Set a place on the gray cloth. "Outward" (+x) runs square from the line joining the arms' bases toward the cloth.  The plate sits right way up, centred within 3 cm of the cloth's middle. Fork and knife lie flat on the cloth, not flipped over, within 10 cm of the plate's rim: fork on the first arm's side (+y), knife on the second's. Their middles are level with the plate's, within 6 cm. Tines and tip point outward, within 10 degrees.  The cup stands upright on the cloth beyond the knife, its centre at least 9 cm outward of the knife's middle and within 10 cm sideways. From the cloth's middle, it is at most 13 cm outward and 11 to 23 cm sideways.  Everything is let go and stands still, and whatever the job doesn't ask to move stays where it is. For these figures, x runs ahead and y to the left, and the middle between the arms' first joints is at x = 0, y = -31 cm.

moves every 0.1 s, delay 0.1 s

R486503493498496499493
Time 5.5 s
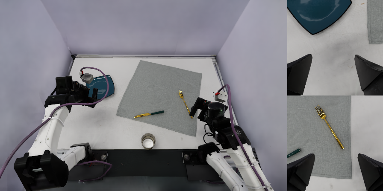C560 R576676330513558580596514475082 L428681349520574564595501469082

R473505487495491498493
R475505488495492498495
R476504486495494497489
R478500486496497497489
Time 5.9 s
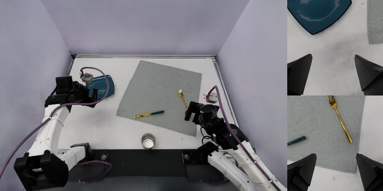C560 R567680327503563578599511487075 L428681349520574564595501469082

R469498483496494496492
R476495487498496498500
R479496488498498498488
R477496488498498498489
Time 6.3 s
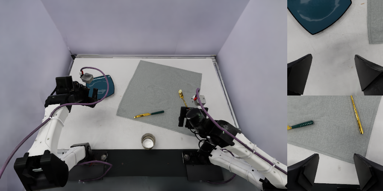C560 R557683321496569572600506500064 L428681349520574564595501469082

R468496485497494498492
R473496489498496498500
R474497489498497498489
R472495488498496499489
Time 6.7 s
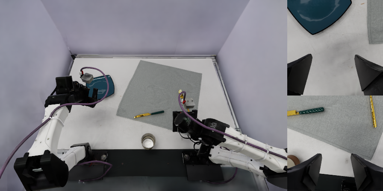C560 R547686315493576565599501510052 L428681349520574564595501469082

R465495485498492499492
R472494490499494500500
R471497489498493499490
R466497487496492500490
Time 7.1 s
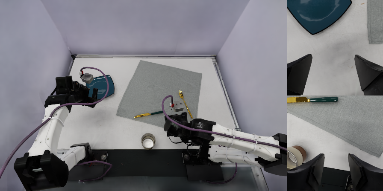C560 R538688311491579561598496520042 L428681349520574564595501469082

R457495483495490502492
R462496485495491502500
R466497486496492503500
R470495488497493503500
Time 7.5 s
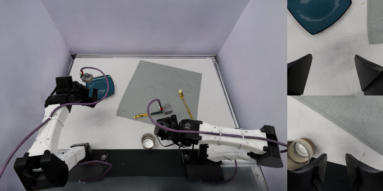C560 R528689306487583555595495530035 L428681349520574564595501469082

R470494489497493503500
R472494490497494503500
R477494492498495503500
R480493493499495503500
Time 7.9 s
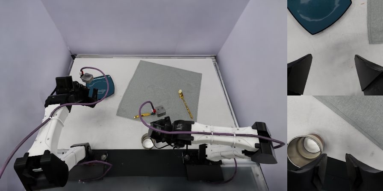C560 R523690304485585551594495535035 L428681349520574564595501469082

R482493494499495503500
R483493495499495503500
R483493495499495502500
R483493494500495502500
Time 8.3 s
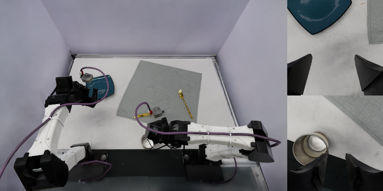C560 R519691302484586548592496538035 L428681349520574564595501469082

R485492495500496502500
R488492496501497503500
R491491499501498503500
R492491499501498503500
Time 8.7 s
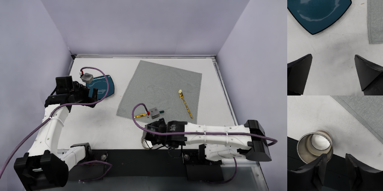C560 R517691301483587547592496540035 L428681349520574564595501469082

R492491499501498503500
R492491499501498503500
R493492500501499502500
R496495500
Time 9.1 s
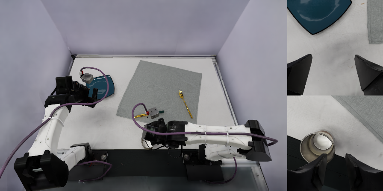C560 R516690301481586547591498541035 L428681349520574564595501469082

R499498500
hold
R502501500
R502502501
R502501501
R502501501
R502501501
hold
R502501501
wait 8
R499510503
R497519505
R496528506
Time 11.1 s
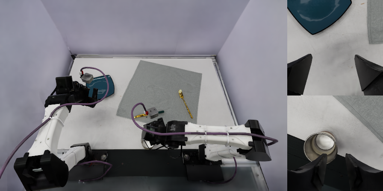C560 R515690301481586547591498541035 L428681349520574564595501469082

R495532506
R493527505501500503500
R492523505501500504500
R491517504501500505500
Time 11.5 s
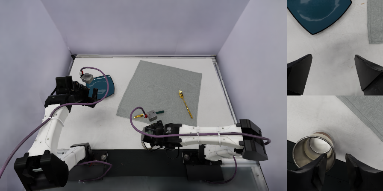C560 R516699301483587546591495542035 L428681349520574564595501469082

R492514504501500505500
R493509504501500504500
R494505504501500503500
R495502504
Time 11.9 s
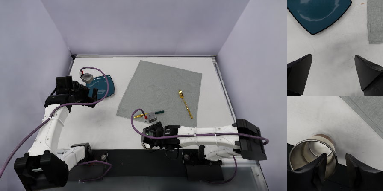C560 R515703301481586547591497542035 L428681349520574564595501469082

R496502503
R497502503
R497502503
R498502503
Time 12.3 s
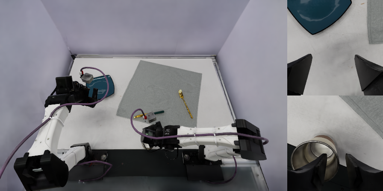C560 R514703301481586547591497542035 L428681349520574564595501469082

R500501502
R500501501500500501466
R500500500500500500466
R500500500500500500478
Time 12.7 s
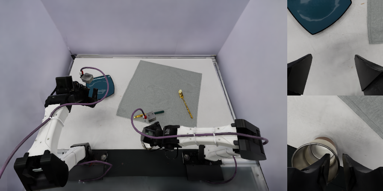C560 R514703302480586547591498542005 L428681349520574564595501469082

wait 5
R500492500
R500485500
R500470500
R499455500
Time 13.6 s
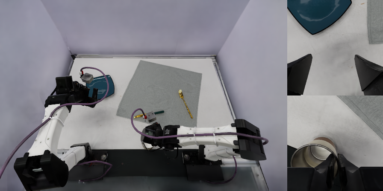C560 R514703302481586547591497542005 L428681349520574564595501469082

R497458500
R500470500
R504485499
R504491499
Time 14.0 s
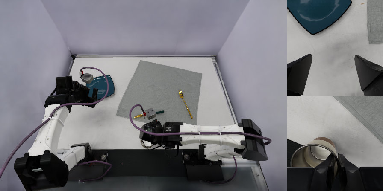C560 R514694302481586547591497542005 L428681349520574564595501469082

R501490500
R499490500
R498490500
R496491500500500503496
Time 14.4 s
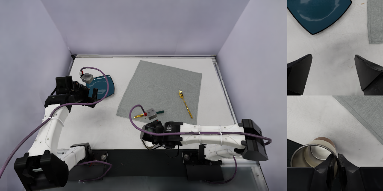C560 R515694302482586547591496542005 L428681349520574564595501469082

R497494500
R498498500
hold
hold
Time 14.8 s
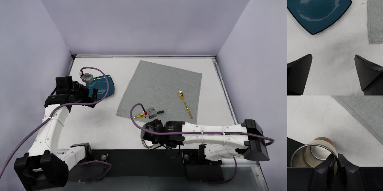C560 R514692302480586547591498542005 L428681349520574564595501469082

R506492509499501500496
R513484519499503500496
R521479529499504501496
R524479532499503501496
R526484531499501500496
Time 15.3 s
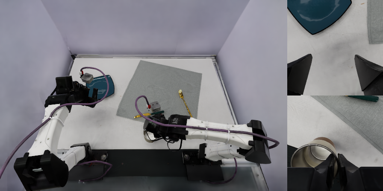C560 R519686311482585550594499535005 L428681349520574564595501469082

R517492518498498498496
R516497518498497498496
R516498521498497499496
R520498529498499500496
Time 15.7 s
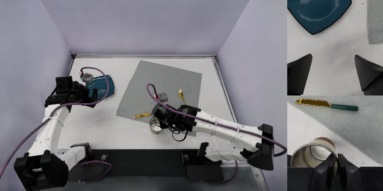C560 R526684319485586550595497532005 L428681349520574564595501469082

R514498524
R511499523499498502496
R509500526499497503496
R513500534500498503496
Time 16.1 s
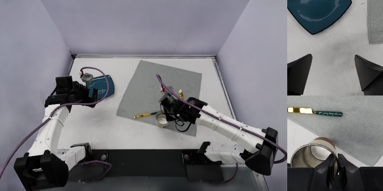C560 R534683326489586549596496528005 L428681349520574564595501469082

R508499529501498503496
R505500528501497503496
R504500531500497504496
R509501539500498504496
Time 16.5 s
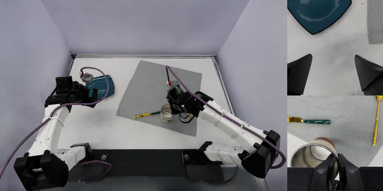C560 R542683336491587549597496525005 L428681349520574564595501469082

R506502533501498504496
R505501532501497504496
R505501533501497504496
R510501541501498504496
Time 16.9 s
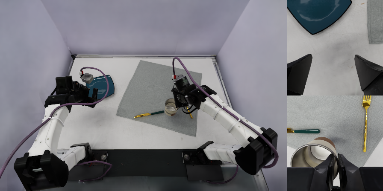C560 R548683344492587548598497522005 L428681349520574564595501469082

R507501535502499503496
R506502534502498503496
R507501536502498504496
R512500543502499504496
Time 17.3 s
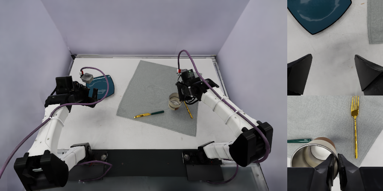C560 R554683353494587548598497518005 L428681349520574564595501469082

R509501536502499504496
R508502535503498503496
R507502536502498503496
R512501544502499504496
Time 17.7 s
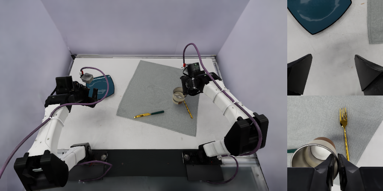C560 R561683362496587549599496515005 L428681349520574564595501469082

R509502537502499504496
R510503536502499503496
R509502535502499503496
R512501543503499504496
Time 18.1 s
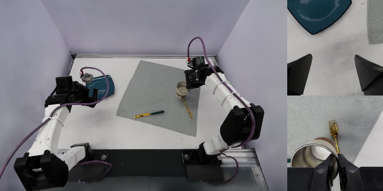C560 R567683372498587549599496511005 L428681349520574564595501469082

R511504533501500504496
R513506532501500503496
R511505534501499503496
R514504541501499503496
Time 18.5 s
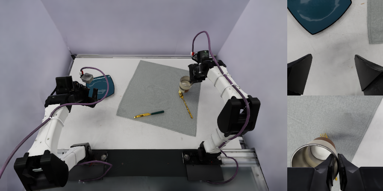C560 R574682383500586551600496507005 L428681349520574564595501469082

R509507531500499503496
R512510529499500503496
R512512528498500503496
R515510537499500504496
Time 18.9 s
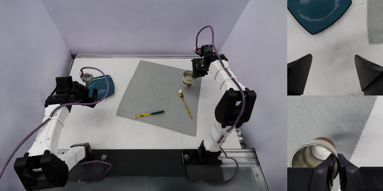C560 R580682393502586551600496504005 L428681349520574564595501469082

R511511529499500504496
R512518526499500503496
R510524525498500503496
R511525531499500503496
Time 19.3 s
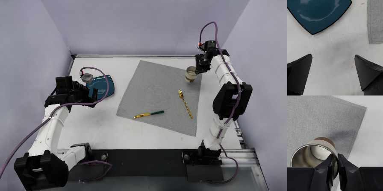C560 R587684402503586551600496500005 L428681349520574564595501469082

R508523527499500504496
R504527516499500504496
R498526509500499504496
R494525508501498503496
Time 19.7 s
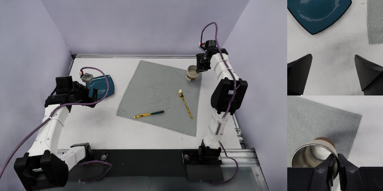C560 R591690407505587550600496498005 L428681349520574564595501469082

R493528508501498503496
R493529508501498503496
R494527508501498503496
R494527508501498503496
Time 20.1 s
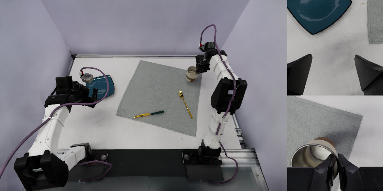C560 R591693408505586550600496497005 L428681349520574564595501469082

R494526508500498503496
R494526507500499503496
R495526507500499503496
R494522505500499503496
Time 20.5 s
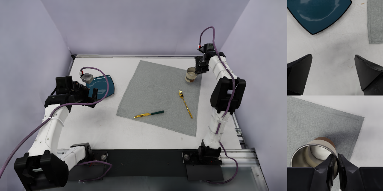C560 R592696409505586550600496497005 L428681349520574564595501469082

R494519505500498503496
R494517504500498503496
R494517504500498503496
R494517503500498503496
R494517503500498503496
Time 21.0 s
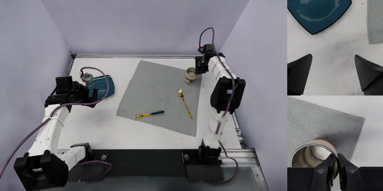C560 R592697409505586551600496497005 L428681349520574564595501469082

R495516502500499503496
R495511502
R497503502
R498497503
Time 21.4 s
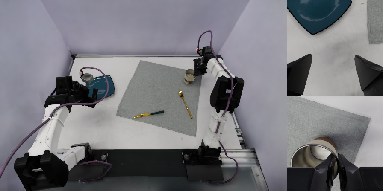C560 R590702410502587550600498499005 L428681349520574564595501469082

R499496502
R499497500
R500497500
R500497500
R500497500
R500497500
R500497500
R500497500
R500498500
R500498500
R500498500
R501498500
R501498500
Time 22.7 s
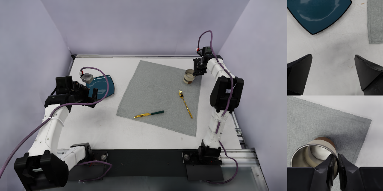C560 R590702410502586551600499499005 L428681349520574564595501469082

R501498500
R500498500
R500498500500500500522
R500498500500500500522
R501498500500500500520
hold
R500501498
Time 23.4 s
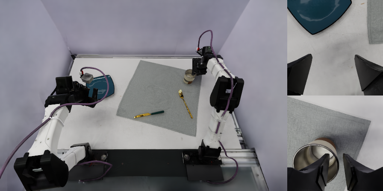C560 R590701411502586551600499498026 L428681349520574564595501469082

R500501498
R500501498
R500494498
R500488499
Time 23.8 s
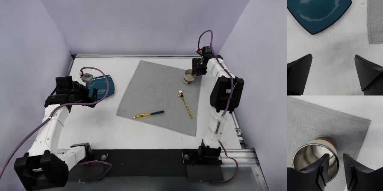C560 R590702410502586551600499498026 L428681349520574564595501469082

R500477499
R500469500
R499463497
R499461494
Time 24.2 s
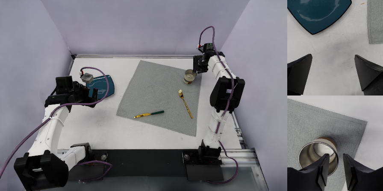C560 R590693412502585552600499498026 L428681349520574564595501469082

R492473478498498500500
R487486464497497500500
R483497454497496500500
R480501455499494500500
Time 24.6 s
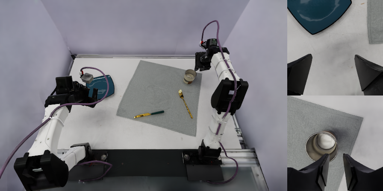C560 R590687403502587549600499499026 L428681349520574564595501469082

R477504462503491500500
R475510466505490500500
R475514468505489500506
R475514469506488500506
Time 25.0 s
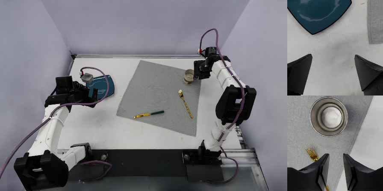C560 R584690388499588548600500503027 L428681349520574564595501469082

R476513471507488500505
R476514470507487500500
R476514470507487500500
R477514472507488500500
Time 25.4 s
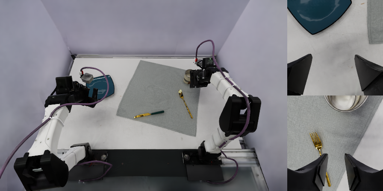C560 R579694376494587550599500512032 L428681349520574564595501469082

R481511481506490500500
R484509485505491500500
R486509488504492500500
R486511485503492500500
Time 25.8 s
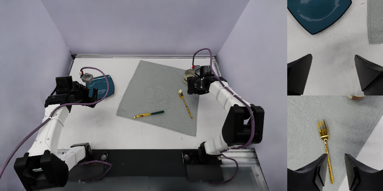C560 R575696370491585552599500517032 L428681349520574564595501469082

R486511485503492500500
R487509488503493500500
R489508490503493500500
R490508492502494500500
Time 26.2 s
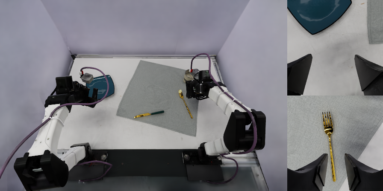C560 R572698365489584553598500520032 L428681349520574564595501469082

R490509492502494500500
R490509491501494500500
R490509491501494500500
R492508493501494500500
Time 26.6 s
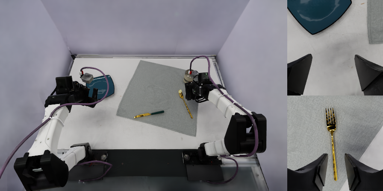C560 R571698363488584553598500522032 L428681349520574564595501469082

R493507496501495500500
R494507497501495499500
R494506498501496499500
R494507498501496499500
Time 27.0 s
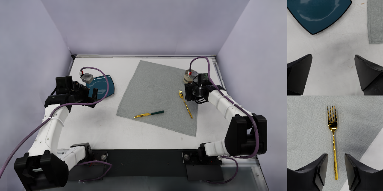C560 R571698362488584553597500523032 L428681349520574564595501469082

R494507498501496499500
R496506498501497500500
R498502500
hold
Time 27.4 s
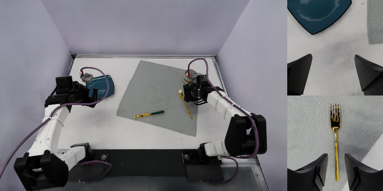C560 R570701361487584553597499526032 L428681349520574564595501469082

R499499501
hold
hold
hold
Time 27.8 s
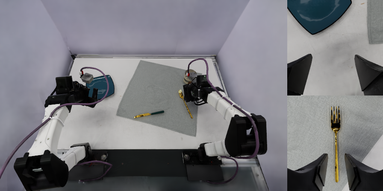C560 R569700362486583554596499526032 L428681349520574564595501469082

hold
R500511501499499500500
R499522503
R499531503
R499537504
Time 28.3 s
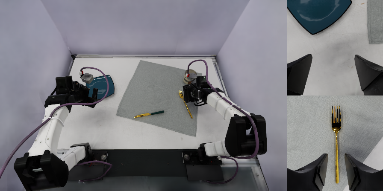C560 R569703362485583554596499527032 L428681349520574564595501469082

R499535505
R499529506
R499522507
R499518506
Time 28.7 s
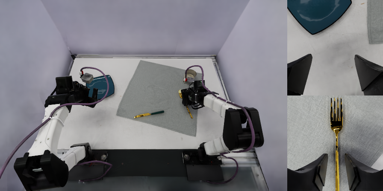C560 R569713362485584553596500527032 L428681349520574564595501469082

R500512505
R500509504
R500507502
R500507501
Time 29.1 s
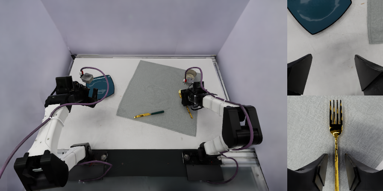C560 R569714363485582555596499527032 L428681349520574564595501469082

R500508499
R500508499
R500507498
R500504499
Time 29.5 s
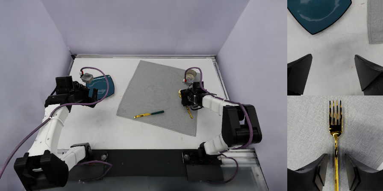C560 R569716363485583554596500527032 L428681349520574564595501469082

R500501500500499500469
R500501500500499500469
R500501499500500500479
hold
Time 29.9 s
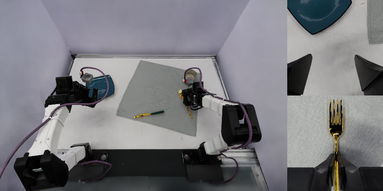C560 R569716363485583554596499528005 L428681349520574564595501469082

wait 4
R500494499
R500487499
R500471499
R500456499
R500457501
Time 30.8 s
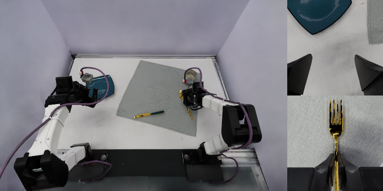C560 R569715362485584552596500528005 L428681349520574564595501469082

R500464505
R500480502
R500489500
R500487503
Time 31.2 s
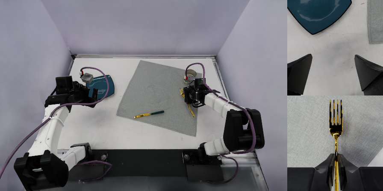C560 R569708362485584552596500528005 L428681349520574564595501469082

R500487505
R500487507503500500497
R500491505
R500496503
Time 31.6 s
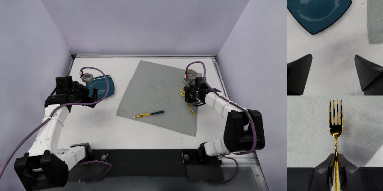C560 R569705363485583553596499528005 L428681349520574564595501469082

hold
hold
hold
R488497503500501500497
R475494506500502500497
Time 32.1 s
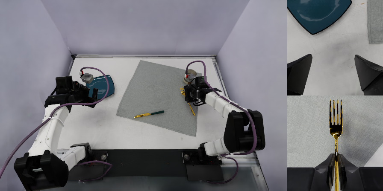C560 R569704363485583553596499528005 L428681349520574564595501469082

R463490510500504500497
R459490511499507500497
R463495510498510499497
R465499509496512498497
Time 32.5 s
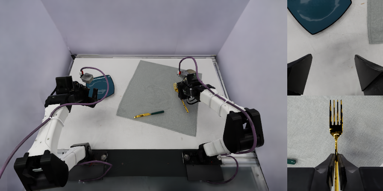C560 R554698367482581556595500530005 L428681349520574564595501469082

R466501508496512498497
R466500510496513498497
R466502510497513498497
R466504510497513498497
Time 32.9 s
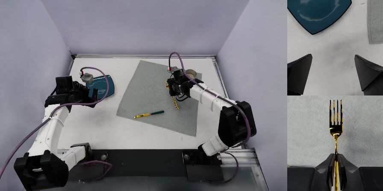C560 R540695370485582555597501526005 L428681349520574564595501469082

R466506510497512497497
R466510510497512497497
R466512510498512497497
R467515510498512497497
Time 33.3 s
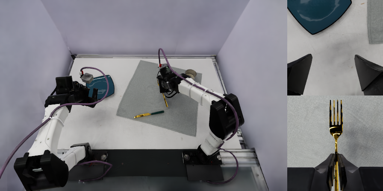C560 R526694374487582555598502520005 L428681349520574564595501469082

R467517510498512496497
R466518511498512496497
R466520511499512496497
R468524510499512496497
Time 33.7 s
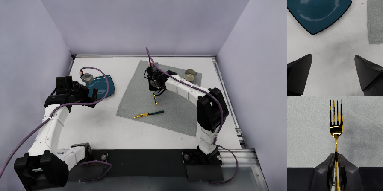C560 R512696377490583555599502515005 L428681349520574564595501469082

R470527510499512496497
R474528509499511496497
R484524507499510495497
R494526504499509495497
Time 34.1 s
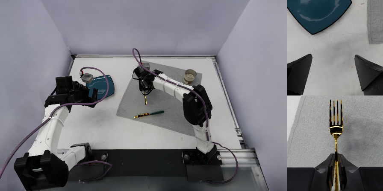C560 R500701380493583555600502510005 L428681349520574564595501469082

R501527503500508495497
R503528504500507495497
R503529504500506496497
R501527504501505496497
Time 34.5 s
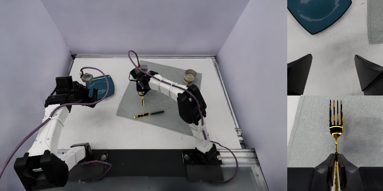C560 R499705380496584554600501506005 L428681349520574564595501469082

R500523505502504497497
R499520505503504497497
R499520505503504497497
R500522505502505497497
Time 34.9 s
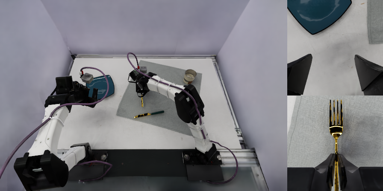C560 R498709380496584554600501506005 L428681349520574564595501469082

R502522505502505497497
R503519505502504497497
R503515505502504497497
R504513504502504497497
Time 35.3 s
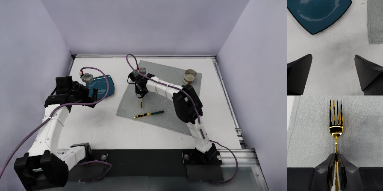C560 R497711380497584554600501505005 L428681349520574564595501469082

R504513504502504497497
R504513504502504497497
R504513504502503497497
R504512503501503497497
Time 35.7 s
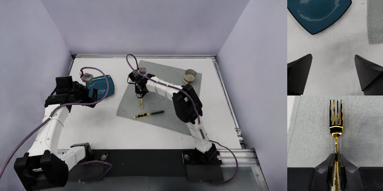C560 R497712381498584555600500503005 L428681349520574564595501469082

R504509501501502498497
R503504500
hold
R501501498
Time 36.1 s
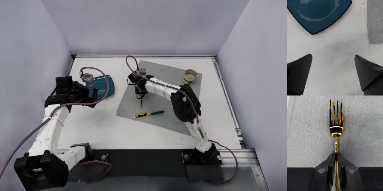C560 R498714382500583556600499501005 L428681349520574564595501469082

R502501497
R501501497
R501500498
R500498499
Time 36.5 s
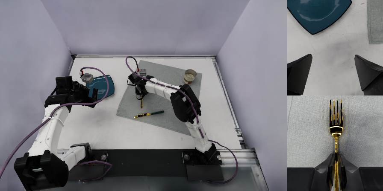C560 R498715381501583555600498501005 L428681349520574564595501469082

R500497500
R500497500
R499497500
R500497500
R499497500
R499497500
R499497500
R499497500
R499497500
R499497500
R499498500500500500524
R500498500500500500524
R499497500500500500521
R499498500
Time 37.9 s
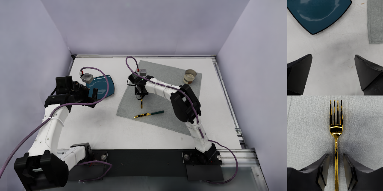C560 R498715381501583555600498501027 L428681349520574564595501469082

R499498500
R500498500
R500498500
R499491501
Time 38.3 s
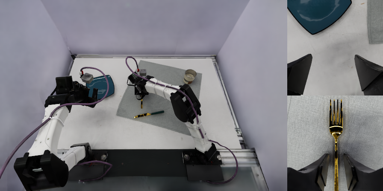C560 R498715381501583555600497501027 L428681349520574564595501469082

R499485501
R499475501
R500469500
R503462495
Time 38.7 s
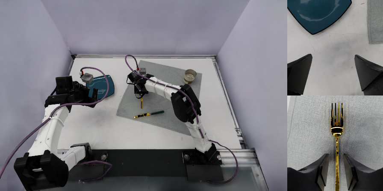C560 R498711382501583555600498501027 L428681349520574564595501469082

R505456491500499500500
R508466484499491500500
R510477481499483500500
R510490478499475499500
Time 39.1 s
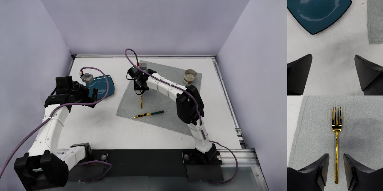C560 R498700380499583556600499504027 L428681349520574564595501469082

R510502478498471498500
R506506482499469500500
R505506485500468501500
R504505486501467502500
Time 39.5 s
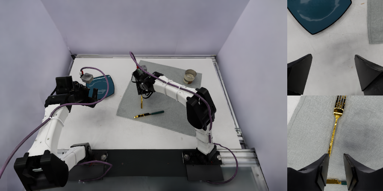C560 R502698371487584552596497528027 L428681349520574564595501469082

R505502488502467502500
R505502489502467503505
R505504487502467503505
R505506486501467502505
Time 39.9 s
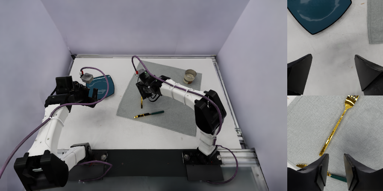C560 R504697365472585546584498554030 L428681349520574564595501469082

R506507485501467502500
R505506484501466502500
R507507482501466503500
R507507482500466503500
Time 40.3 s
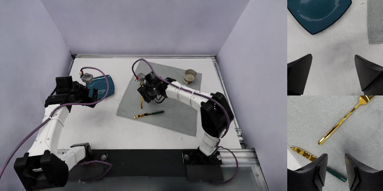C560 R507698359460585535563498578032 L428681349520574564595501469082

R507507481500466503500
R507507480500466503500
R509510475499466502500
R511511472497466501500
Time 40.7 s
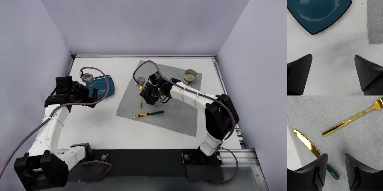C560 R508697355450583523538497592032 L428681349520574564595501469082

R511511472497466501500
R509511478496474501500
R509511478496476501500
R509510478496478501500
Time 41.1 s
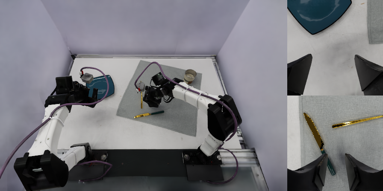C560 R510698350447584511514496599032 L428681349520574564595501469082

R510510478496478502500
R508509482496484502500
R508509483495485502500
R508509483495486502500
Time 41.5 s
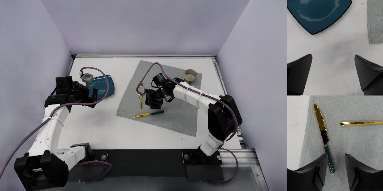C560 R512698347446584503498496600032 L428681349520574564595501469082

R508509481495485502500
R508509482495485502500
R507508483495486502500
R506508486494490502500
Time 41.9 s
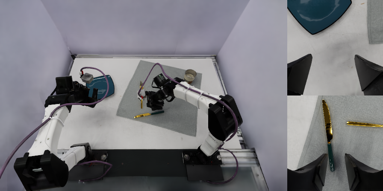C560 R513699344447585496486496599032 L428681349520574564595501469082

R505507488494493502500
R504507491494496503500
R503506492495497503500
R502506493495498503500
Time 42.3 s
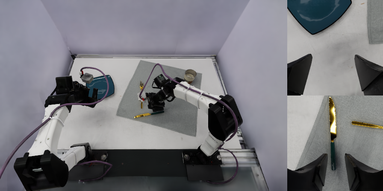C560 R514699343447585493482496598032 L428681349520574564595501469082

R502506493495498503500
R502506493495499502500
R502506494495499501500
R501505495497499500500
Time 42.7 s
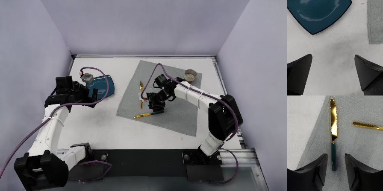C560 R514699342445583491481498598032 L428681349520574564595501469082

R500505497
R501505498
R501504499
R500503500
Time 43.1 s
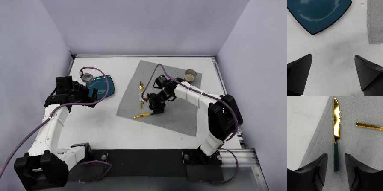C560 R514700341445583489480500598032 L428681349520574564595501469082

R500503501
R500502501
R500502501
hold
hold
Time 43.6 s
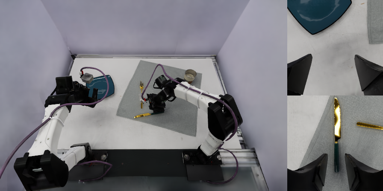C560 R514700341445583489480500598032 L428681349520574564595501469082

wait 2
R500511502 L501504502502502506494
R500522502500501500500 L503509504503503512494
R501532502 L503513506505505517490
R500536503 L503516507506505520494
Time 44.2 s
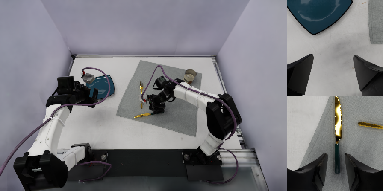C560 R515705340446583487480503598032 L430683349518575563594507466075

R498530507503501502500 L499514509508504522490
R496524509504501503500 L497511512509504523493
R495517510505501503500 L497510513510504524490
R496513510504501502500 L496509514510504524494
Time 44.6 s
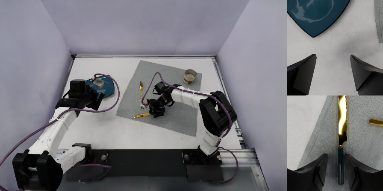C560 R515715339447583486480504598032 L432689350509575565588525459063

R496507509504501502500 L496510513510504524490
R497503507503501502500 L496510513509503524493
R499503505 L496510513509503524490
R500503503 L497510513509503523494
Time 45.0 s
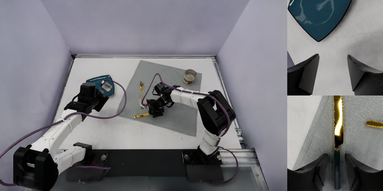C560 R514716341445583488480501598032 L434693352498572569577545455052

R500503503 L496510513510503523490
R500503503 L496509513510503523494
R501503502 L497508514510503523490
R501503501 L498506514511504523494
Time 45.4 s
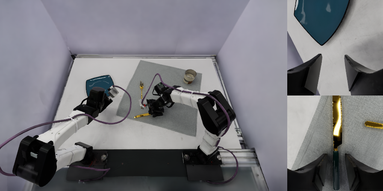C560 R514716341445583489480500598032 L435699354489567573564561453041

R502502501500501499468 L499505513511504523490
R502502501500501499468 L499505512511504523493
R503503499499501498479 L499504513512503523493
R503502498499501498490 L499503513512503523500
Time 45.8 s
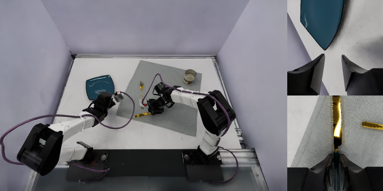C560 R514716342444582490480499598011 L436704357482560578545575452030

R503495498499501498490 L499502512512503522500
R503488498499501498491 L500500512513503522500
R503482498 L500496510512502517500
R502477499 L499493508511501513500
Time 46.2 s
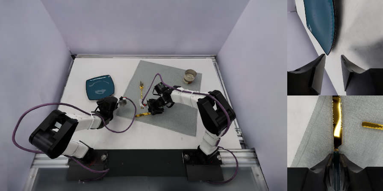C560 R514716342444582489480499598011 L437709359475552582526585454029

R502474499 L498489506509500509500
R499471502 L498489505508499506500
R497469504503500502490 L498494502506499506500
R495467506504500503490 L497497500504499505500
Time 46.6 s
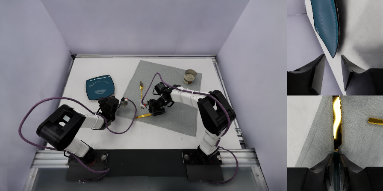C560 R516715339448584486481505598011 L437707362474545586520589459029

R494465508505500504490 L497499498503499506500
R493464509505500504490 L497499498503499505500
R492466509505500504490 L497499498503499505500
R493470509505500504490 L497499497502498504500
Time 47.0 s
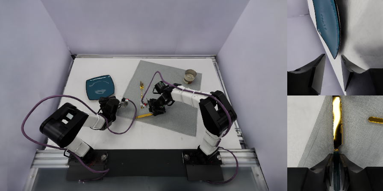C560 R516712339448584486481505598011 L437707362474543586517590460029

R493473508505500504490 L497498497502498503500
R494474507505500504490 L497497497502498502500
R493474508506500504490 L497497497502498502500
R493474509506500505490 L497498497
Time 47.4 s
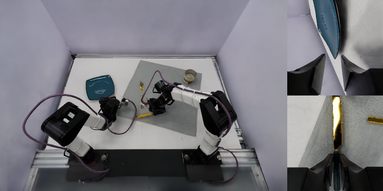C560 R516711339448584485481506598011 L437707362473542587516591461029

R493477508506500505490 L498500497
R494485505504500503490 L498500499
R498495501
R499502499
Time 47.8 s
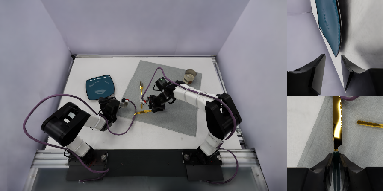C560 R515705342445583490481499598011 L437707361471540587515592463029

R500504499
R500504499
R499503499
R500503499
R500503499
R500503500
R500503500
R500503500
R500503500
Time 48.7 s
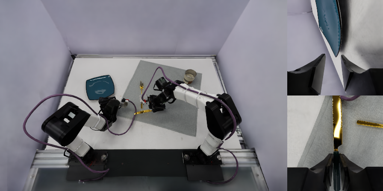C560 R515705342445583490482500598011 L436707362471540587515592463029

hold
hold
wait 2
R506500504500506501490 L500508503
R513500508500511501490 L499515506
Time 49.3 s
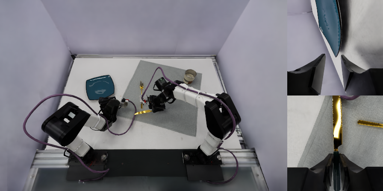C560 R515705341445583490482501598011 L436707362471540587515591462029

R519500510500516501490 L498519508
R524499512500520501490 L498517511
R524496512502521501490 L498510512504501497500
R522492514503522501490 L500507513505501497500
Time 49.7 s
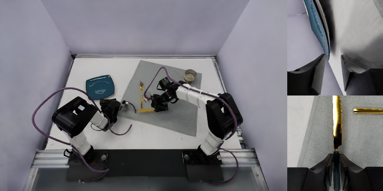C560 R521707344445583496499504600011 L435714363470542586513591460028

R522493515504522501490 L500503512504501497500
R523495516503522501490 L500503511
R524496515503522500490 L499503511
R525496515503522500490 L500504511
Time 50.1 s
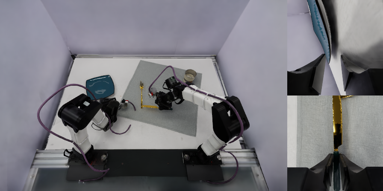C560 R527706348445583507519504598011 L435714365470539587514592464028

R524495515503522500490 L500504513
R525495516504522501490 L501504513498502498500
R525496516504523501490 L501504513498502498500
R525496516504523500490 L501504513498502498500
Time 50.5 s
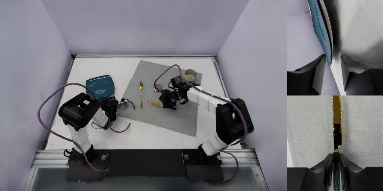C560 R533706351447583516536505593011 L434714367470538587514592464028

R524495516504523500490 L501504513498502499500
R524495517504522500490 L501504513
R525495516504523500490 L501504512
R526496516504523500490 L501504512
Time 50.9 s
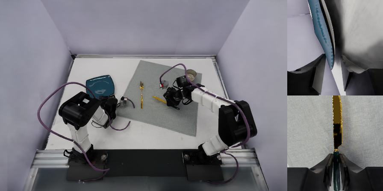C560 R541706355453584527557505582011 L433714370470538587514592464028

R526495516504523500490 L501504512
R526495516504523500490 L500504512
R527495516504523500490 L500504511
R527495516505523499490 L501504511
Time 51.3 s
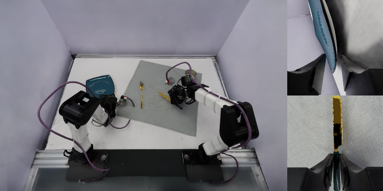C560 R547706359459584535571506570011 L433714372470538587514592464028

R527495516505523499490 L501503509
R527494516505523499490 L502503507
R527494516505523499490 L502502505
R528495516505523499490 L502502505
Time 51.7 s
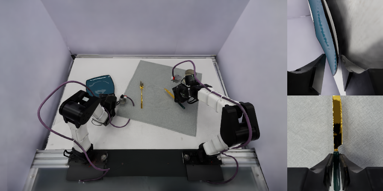C560 R554706363468585543585506552011 L432714373470538588514592464028

R528496516505523499490 L502502505498501499486
R528497517505524499490 L502502505498501499486
R528499517504524499490 L502501505498501498475
R528501517504524499490 L501498505500500498484
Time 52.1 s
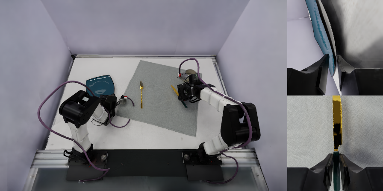C560 R560706365476585548593506536011 L433716373472541587513591462012

R528505517503524498490 L501497504501499498492
R527509517503524498490 L500497503501499498495
R523513516503522498490 L500494502501499499495
R520514515504520498490 L500492501501500499495
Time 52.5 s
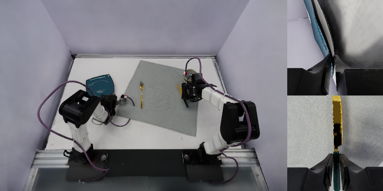C560 R567708368487585550598506516011 L433716374472541587514591461005

R515515513505515498490 L500484500
R512515509505510498490 L500478500
R510513506504507497490 L500478500
R509510505504505497490 L500476501504499499495
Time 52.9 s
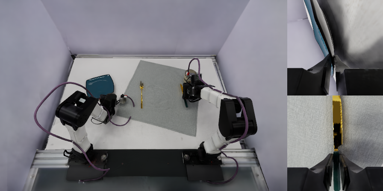C560 R569713370493585552600506504011 L433714373473545585513589457005

R508506505504504497490 L500474503506498499495
R508505504504503497490 L500472505507498499495
R507506503503503497490 L500471506508498499495
R507506502503503497490 L500469508509498499495
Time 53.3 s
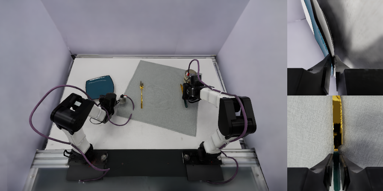C560 R569714371493585553600506503011 L433713372474548584513588454005

R507507501503503497490 L501467509510498499495
R507506501503502497490 L501465510510497499495
R507505501503502498490 L501465511511497499495
R507504502503502497490 L501466513512497499495
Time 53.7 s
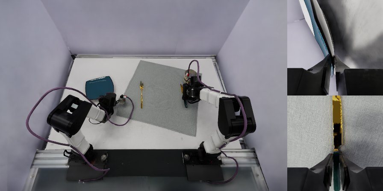C560 R569715371494584553600506503011 L433712371474550582512586451005

R507504501502502497490 L501468513513497499495
R507504501502502497490 L502468514514497498495
R507504501502502497490 L502468514514497498495
R506503501502502498490 L501468514514497498495
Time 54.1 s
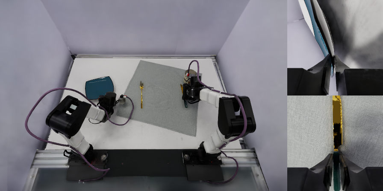C560 R570715372494584554600505503011 L433712371474551582512586450005

R506502500 L501469513514497498495
R504502499 L501472512513497499495
R503501499 L500478509511497499495
R501501498 L500485507508498500495
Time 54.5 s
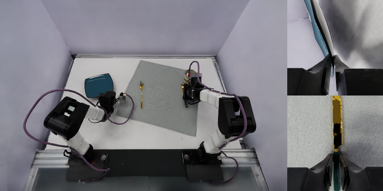C560 R571715372496583556600504501011 L433707373472545585515589457005

R500501498 L500490505506499500495
R500501498 L501494503503500500495
R500501498 L501497502
R500501498
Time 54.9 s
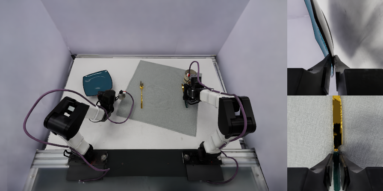C560 R571715372496583556600504501011 L432704374471541587515591462005

R499501498 L501502500
R499501498 L502502500
L502502500
R499501498 L501502500
R499501498 L501502500
L501502500
L502502500
L501502500
hold
L501502500
hold
R500500499499500500521 L515497499500503500495
R500500499499500500521 L528493497500505500495
R500496499499500500520 L541489496499507500495
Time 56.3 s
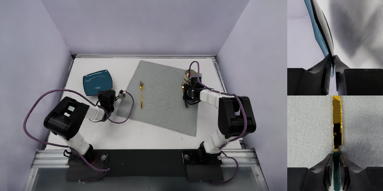C560 R571715372496583556600504501028 L435703374473540587514591462005

R501493499 L546486494499508500495
R501488499 L542485493499505500495
R501481500 L537486490499503501495
R501474501 L535489489498502502495
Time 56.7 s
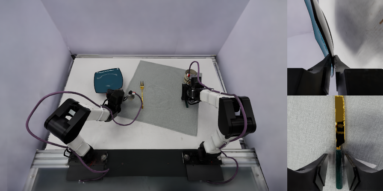C560 R571716371496584554600504501031 L452698375485540591511592461005

R501467504 L535490488498502503495
R500467510504500500500 L521494490498500502495
R500465514507500500500 L520493491499500502495
R500466514507500500500 L521494491499500503495
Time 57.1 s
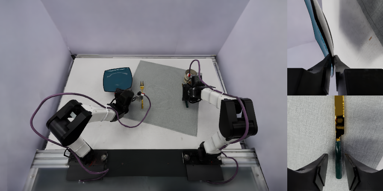C560 R571713368496587550600504501031 L464695373492540591509591461005

R500466513507500500500 L530492491499501504495
R500468515507500500500 L525494492499501503495
R500465514508500500500 L527499493498501503495
R500464511508500500500 L524507492497500505495
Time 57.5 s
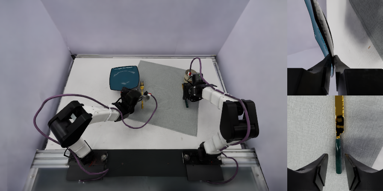C560 R571709368496587549600504501031 L476689372499538593508592462005

R500461508508500500500 L530511491496501506495
R500463510508500500500 L523512491496501506495
R500465509508500500500 L526513491497502505495
R500468506507500500500 L526515492497501505495
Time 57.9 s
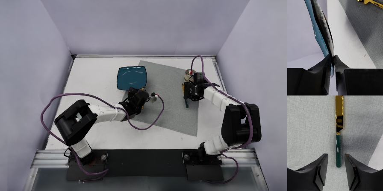C560 R571704367496586550600504501031 L486688371504539592505592461005

R501468502507500500500 L533517492498502505495
R500470504507500500500 L525516492498502505495
R500471504507500500500 L525517491498502505495
R501474502507500500500 L525517493498502505495
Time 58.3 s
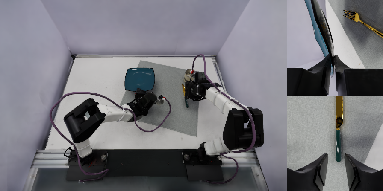C560 R572700364496586550600504501031 L497691369509540591502592460005

R501474500506500500500 L534519495499503504495
R501475503507500500500 L526518494499502505495
R501478501506500500500 L527520492499502505495
R501481500505500500500 L528519493499502504495
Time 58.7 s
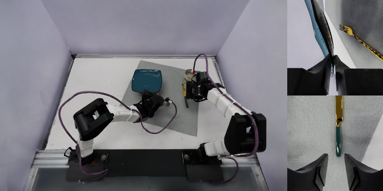C560 R572697362496586551600504501031 L507693369513540591500592460005

R501481498505500500500 L535519495500503503495
R501482500505500500500 L525517494499502504495
R501484499505500500500 L525521493499503504495
R501486498504500500500 L526523494499503504495
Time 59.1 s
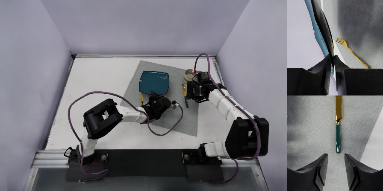C560 R572695361496585552600504501031 L518697368518540590498592460005

R501487498504500500500 L531525495500504504495
R501487499505500500500 L526524494500504504495
R501487500505500500500 L518526493500504504495
R501488501505500500500 L511525495500502503495
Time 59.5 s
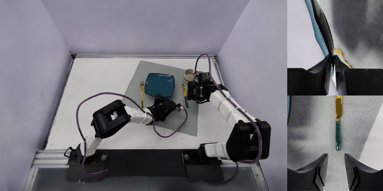C560 R572694358496585552600504501031 L527703366521541589494591459005

R501488503504500500500 L508523499500501501495
R501489503504500500500 L507522499
R500489503504500500500 L506519498
R500489504505500500500 L506517497501501501495
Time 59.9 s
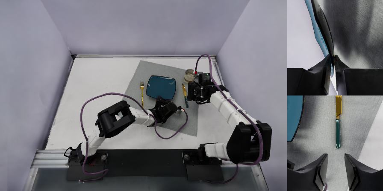C560 R572694357496586551600504501031 L528708367522541588493591459005

R500488505505500500500 L506515497
R500488505505500500500 L506515497
R500489505505500500500 L506515496500502501495
R500489505505500500500 L505514497
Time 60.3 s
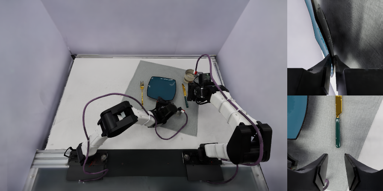C560 R572693357496586552600504501031 L530711367523541588493591460005

R500489505505500500500 L504512496
R500492505504500500500 L502510497
R500495505 L502509497
R500497504 L501508497
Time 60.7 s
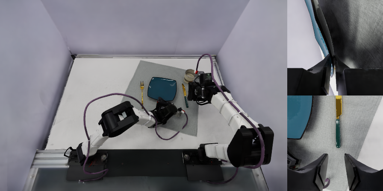C560 R572691357496584554600504501031 L530712367524541588493591460005

R500498504 L501509496
R500498504 L501509496
R501498504 L501508497
R501498503 L500506497
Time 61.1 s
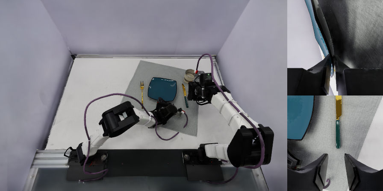C560 R572691358496583555600504501031 L531713366524541588492591459005

R500499502
hold
hold
L498499500500499500520
L498498501500499500520
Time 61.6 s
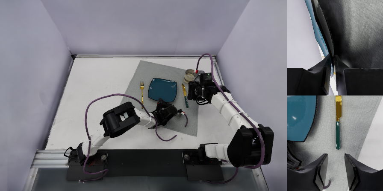C560 R572691358496583555600504501031 L531714366524541588492591460006

L498498500500499501518
L496502498498500503500
L492501485498501504500
L488498473497501504500
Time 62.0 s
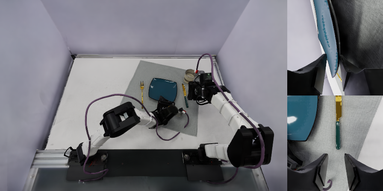C560 R572691358496583555600504501031 L532711366524538589495592462024

L482485460497499504500
L475473452496497504500
L460464470496491503500
L444467490495487505500
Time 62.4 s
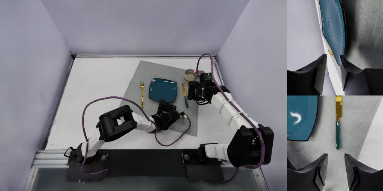C560 R572691358496583555600504501031 L532699355526533591500594466024

L430491505493485509500
L423514512491485514500
L424528512490487515500
L428530510489489515500
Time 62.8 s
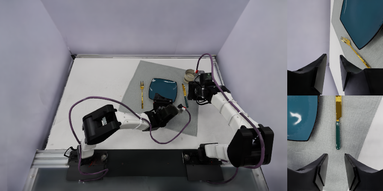C560 R572691358496583556600504501031 L518688359514531594508594467024

L431526508490490512500
L434520508490490510500
L434519508491489509500
L434520507491489509500
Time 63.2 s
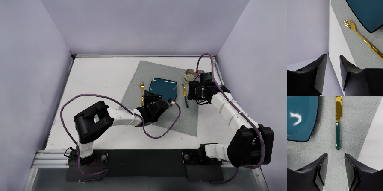C560 R572690358496583556600504501031 L504687365503533594510594467024

L437523505490490510500
L448525500490493510500
L455524499490495509500
L459525496489496509500
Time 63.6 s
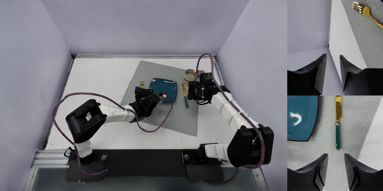C560 R572691358496583556600504501031 L492686369494533594513594468024

L460525496489496509500
L462524496489496508500
L466526495489497509500
L469527493489498509500
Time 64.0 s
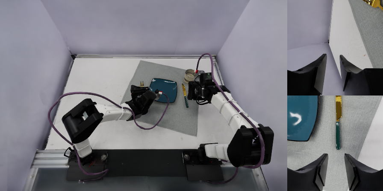C560 R572691358496583556600504501031 L486685371490532594515594470024

L470528492489499509500
L471528492489499509500
L471525493489499508500
L473524493489499508500
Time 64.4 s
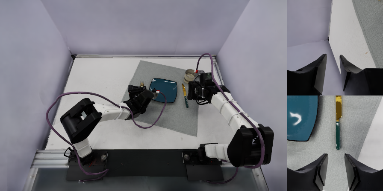C560 R572691358496583556600504501031 L483686372487533594515594469024

L477524492489500508500
L480526490489501508500
L482527489489501508500
L482527489488502508500
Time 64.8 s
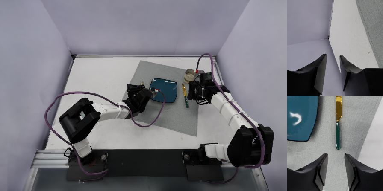C560 R572691358496583556600504501031 L481685373486532594516594470024

L482527489489502508500
L482527489489502508500
L484525490489501508500
L490519493491501506500
L495512495493501505500
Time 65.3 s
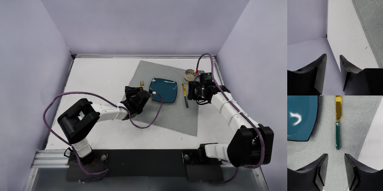C560 R572691358496583556600504501031 L478690371485537592511593464024

L496509496496500503500
L497505497497500502500
L498503498
hold
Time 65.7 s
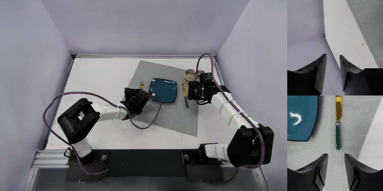C560 R572691358496583556600504501031 L477692370485541590508591460024

hold
hold
L500498501
L500498501
L500498501
L500498501
L500498501
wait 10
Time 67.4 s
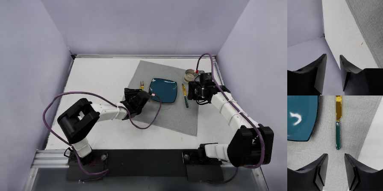C560 R572691358496583556600504501031 L477692370485541590509591460024

hold
hold
hold
hold
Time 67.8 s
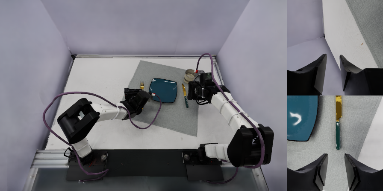C560 R572691358496583556600504501031 L477692370485541590509591460024

hold
hold
hold
hold
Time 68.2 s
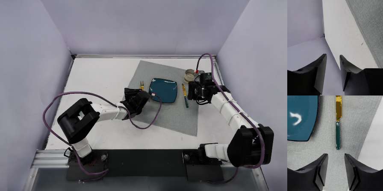C560 R572691358496583556600504501031 L477692370485541590509591460024

done
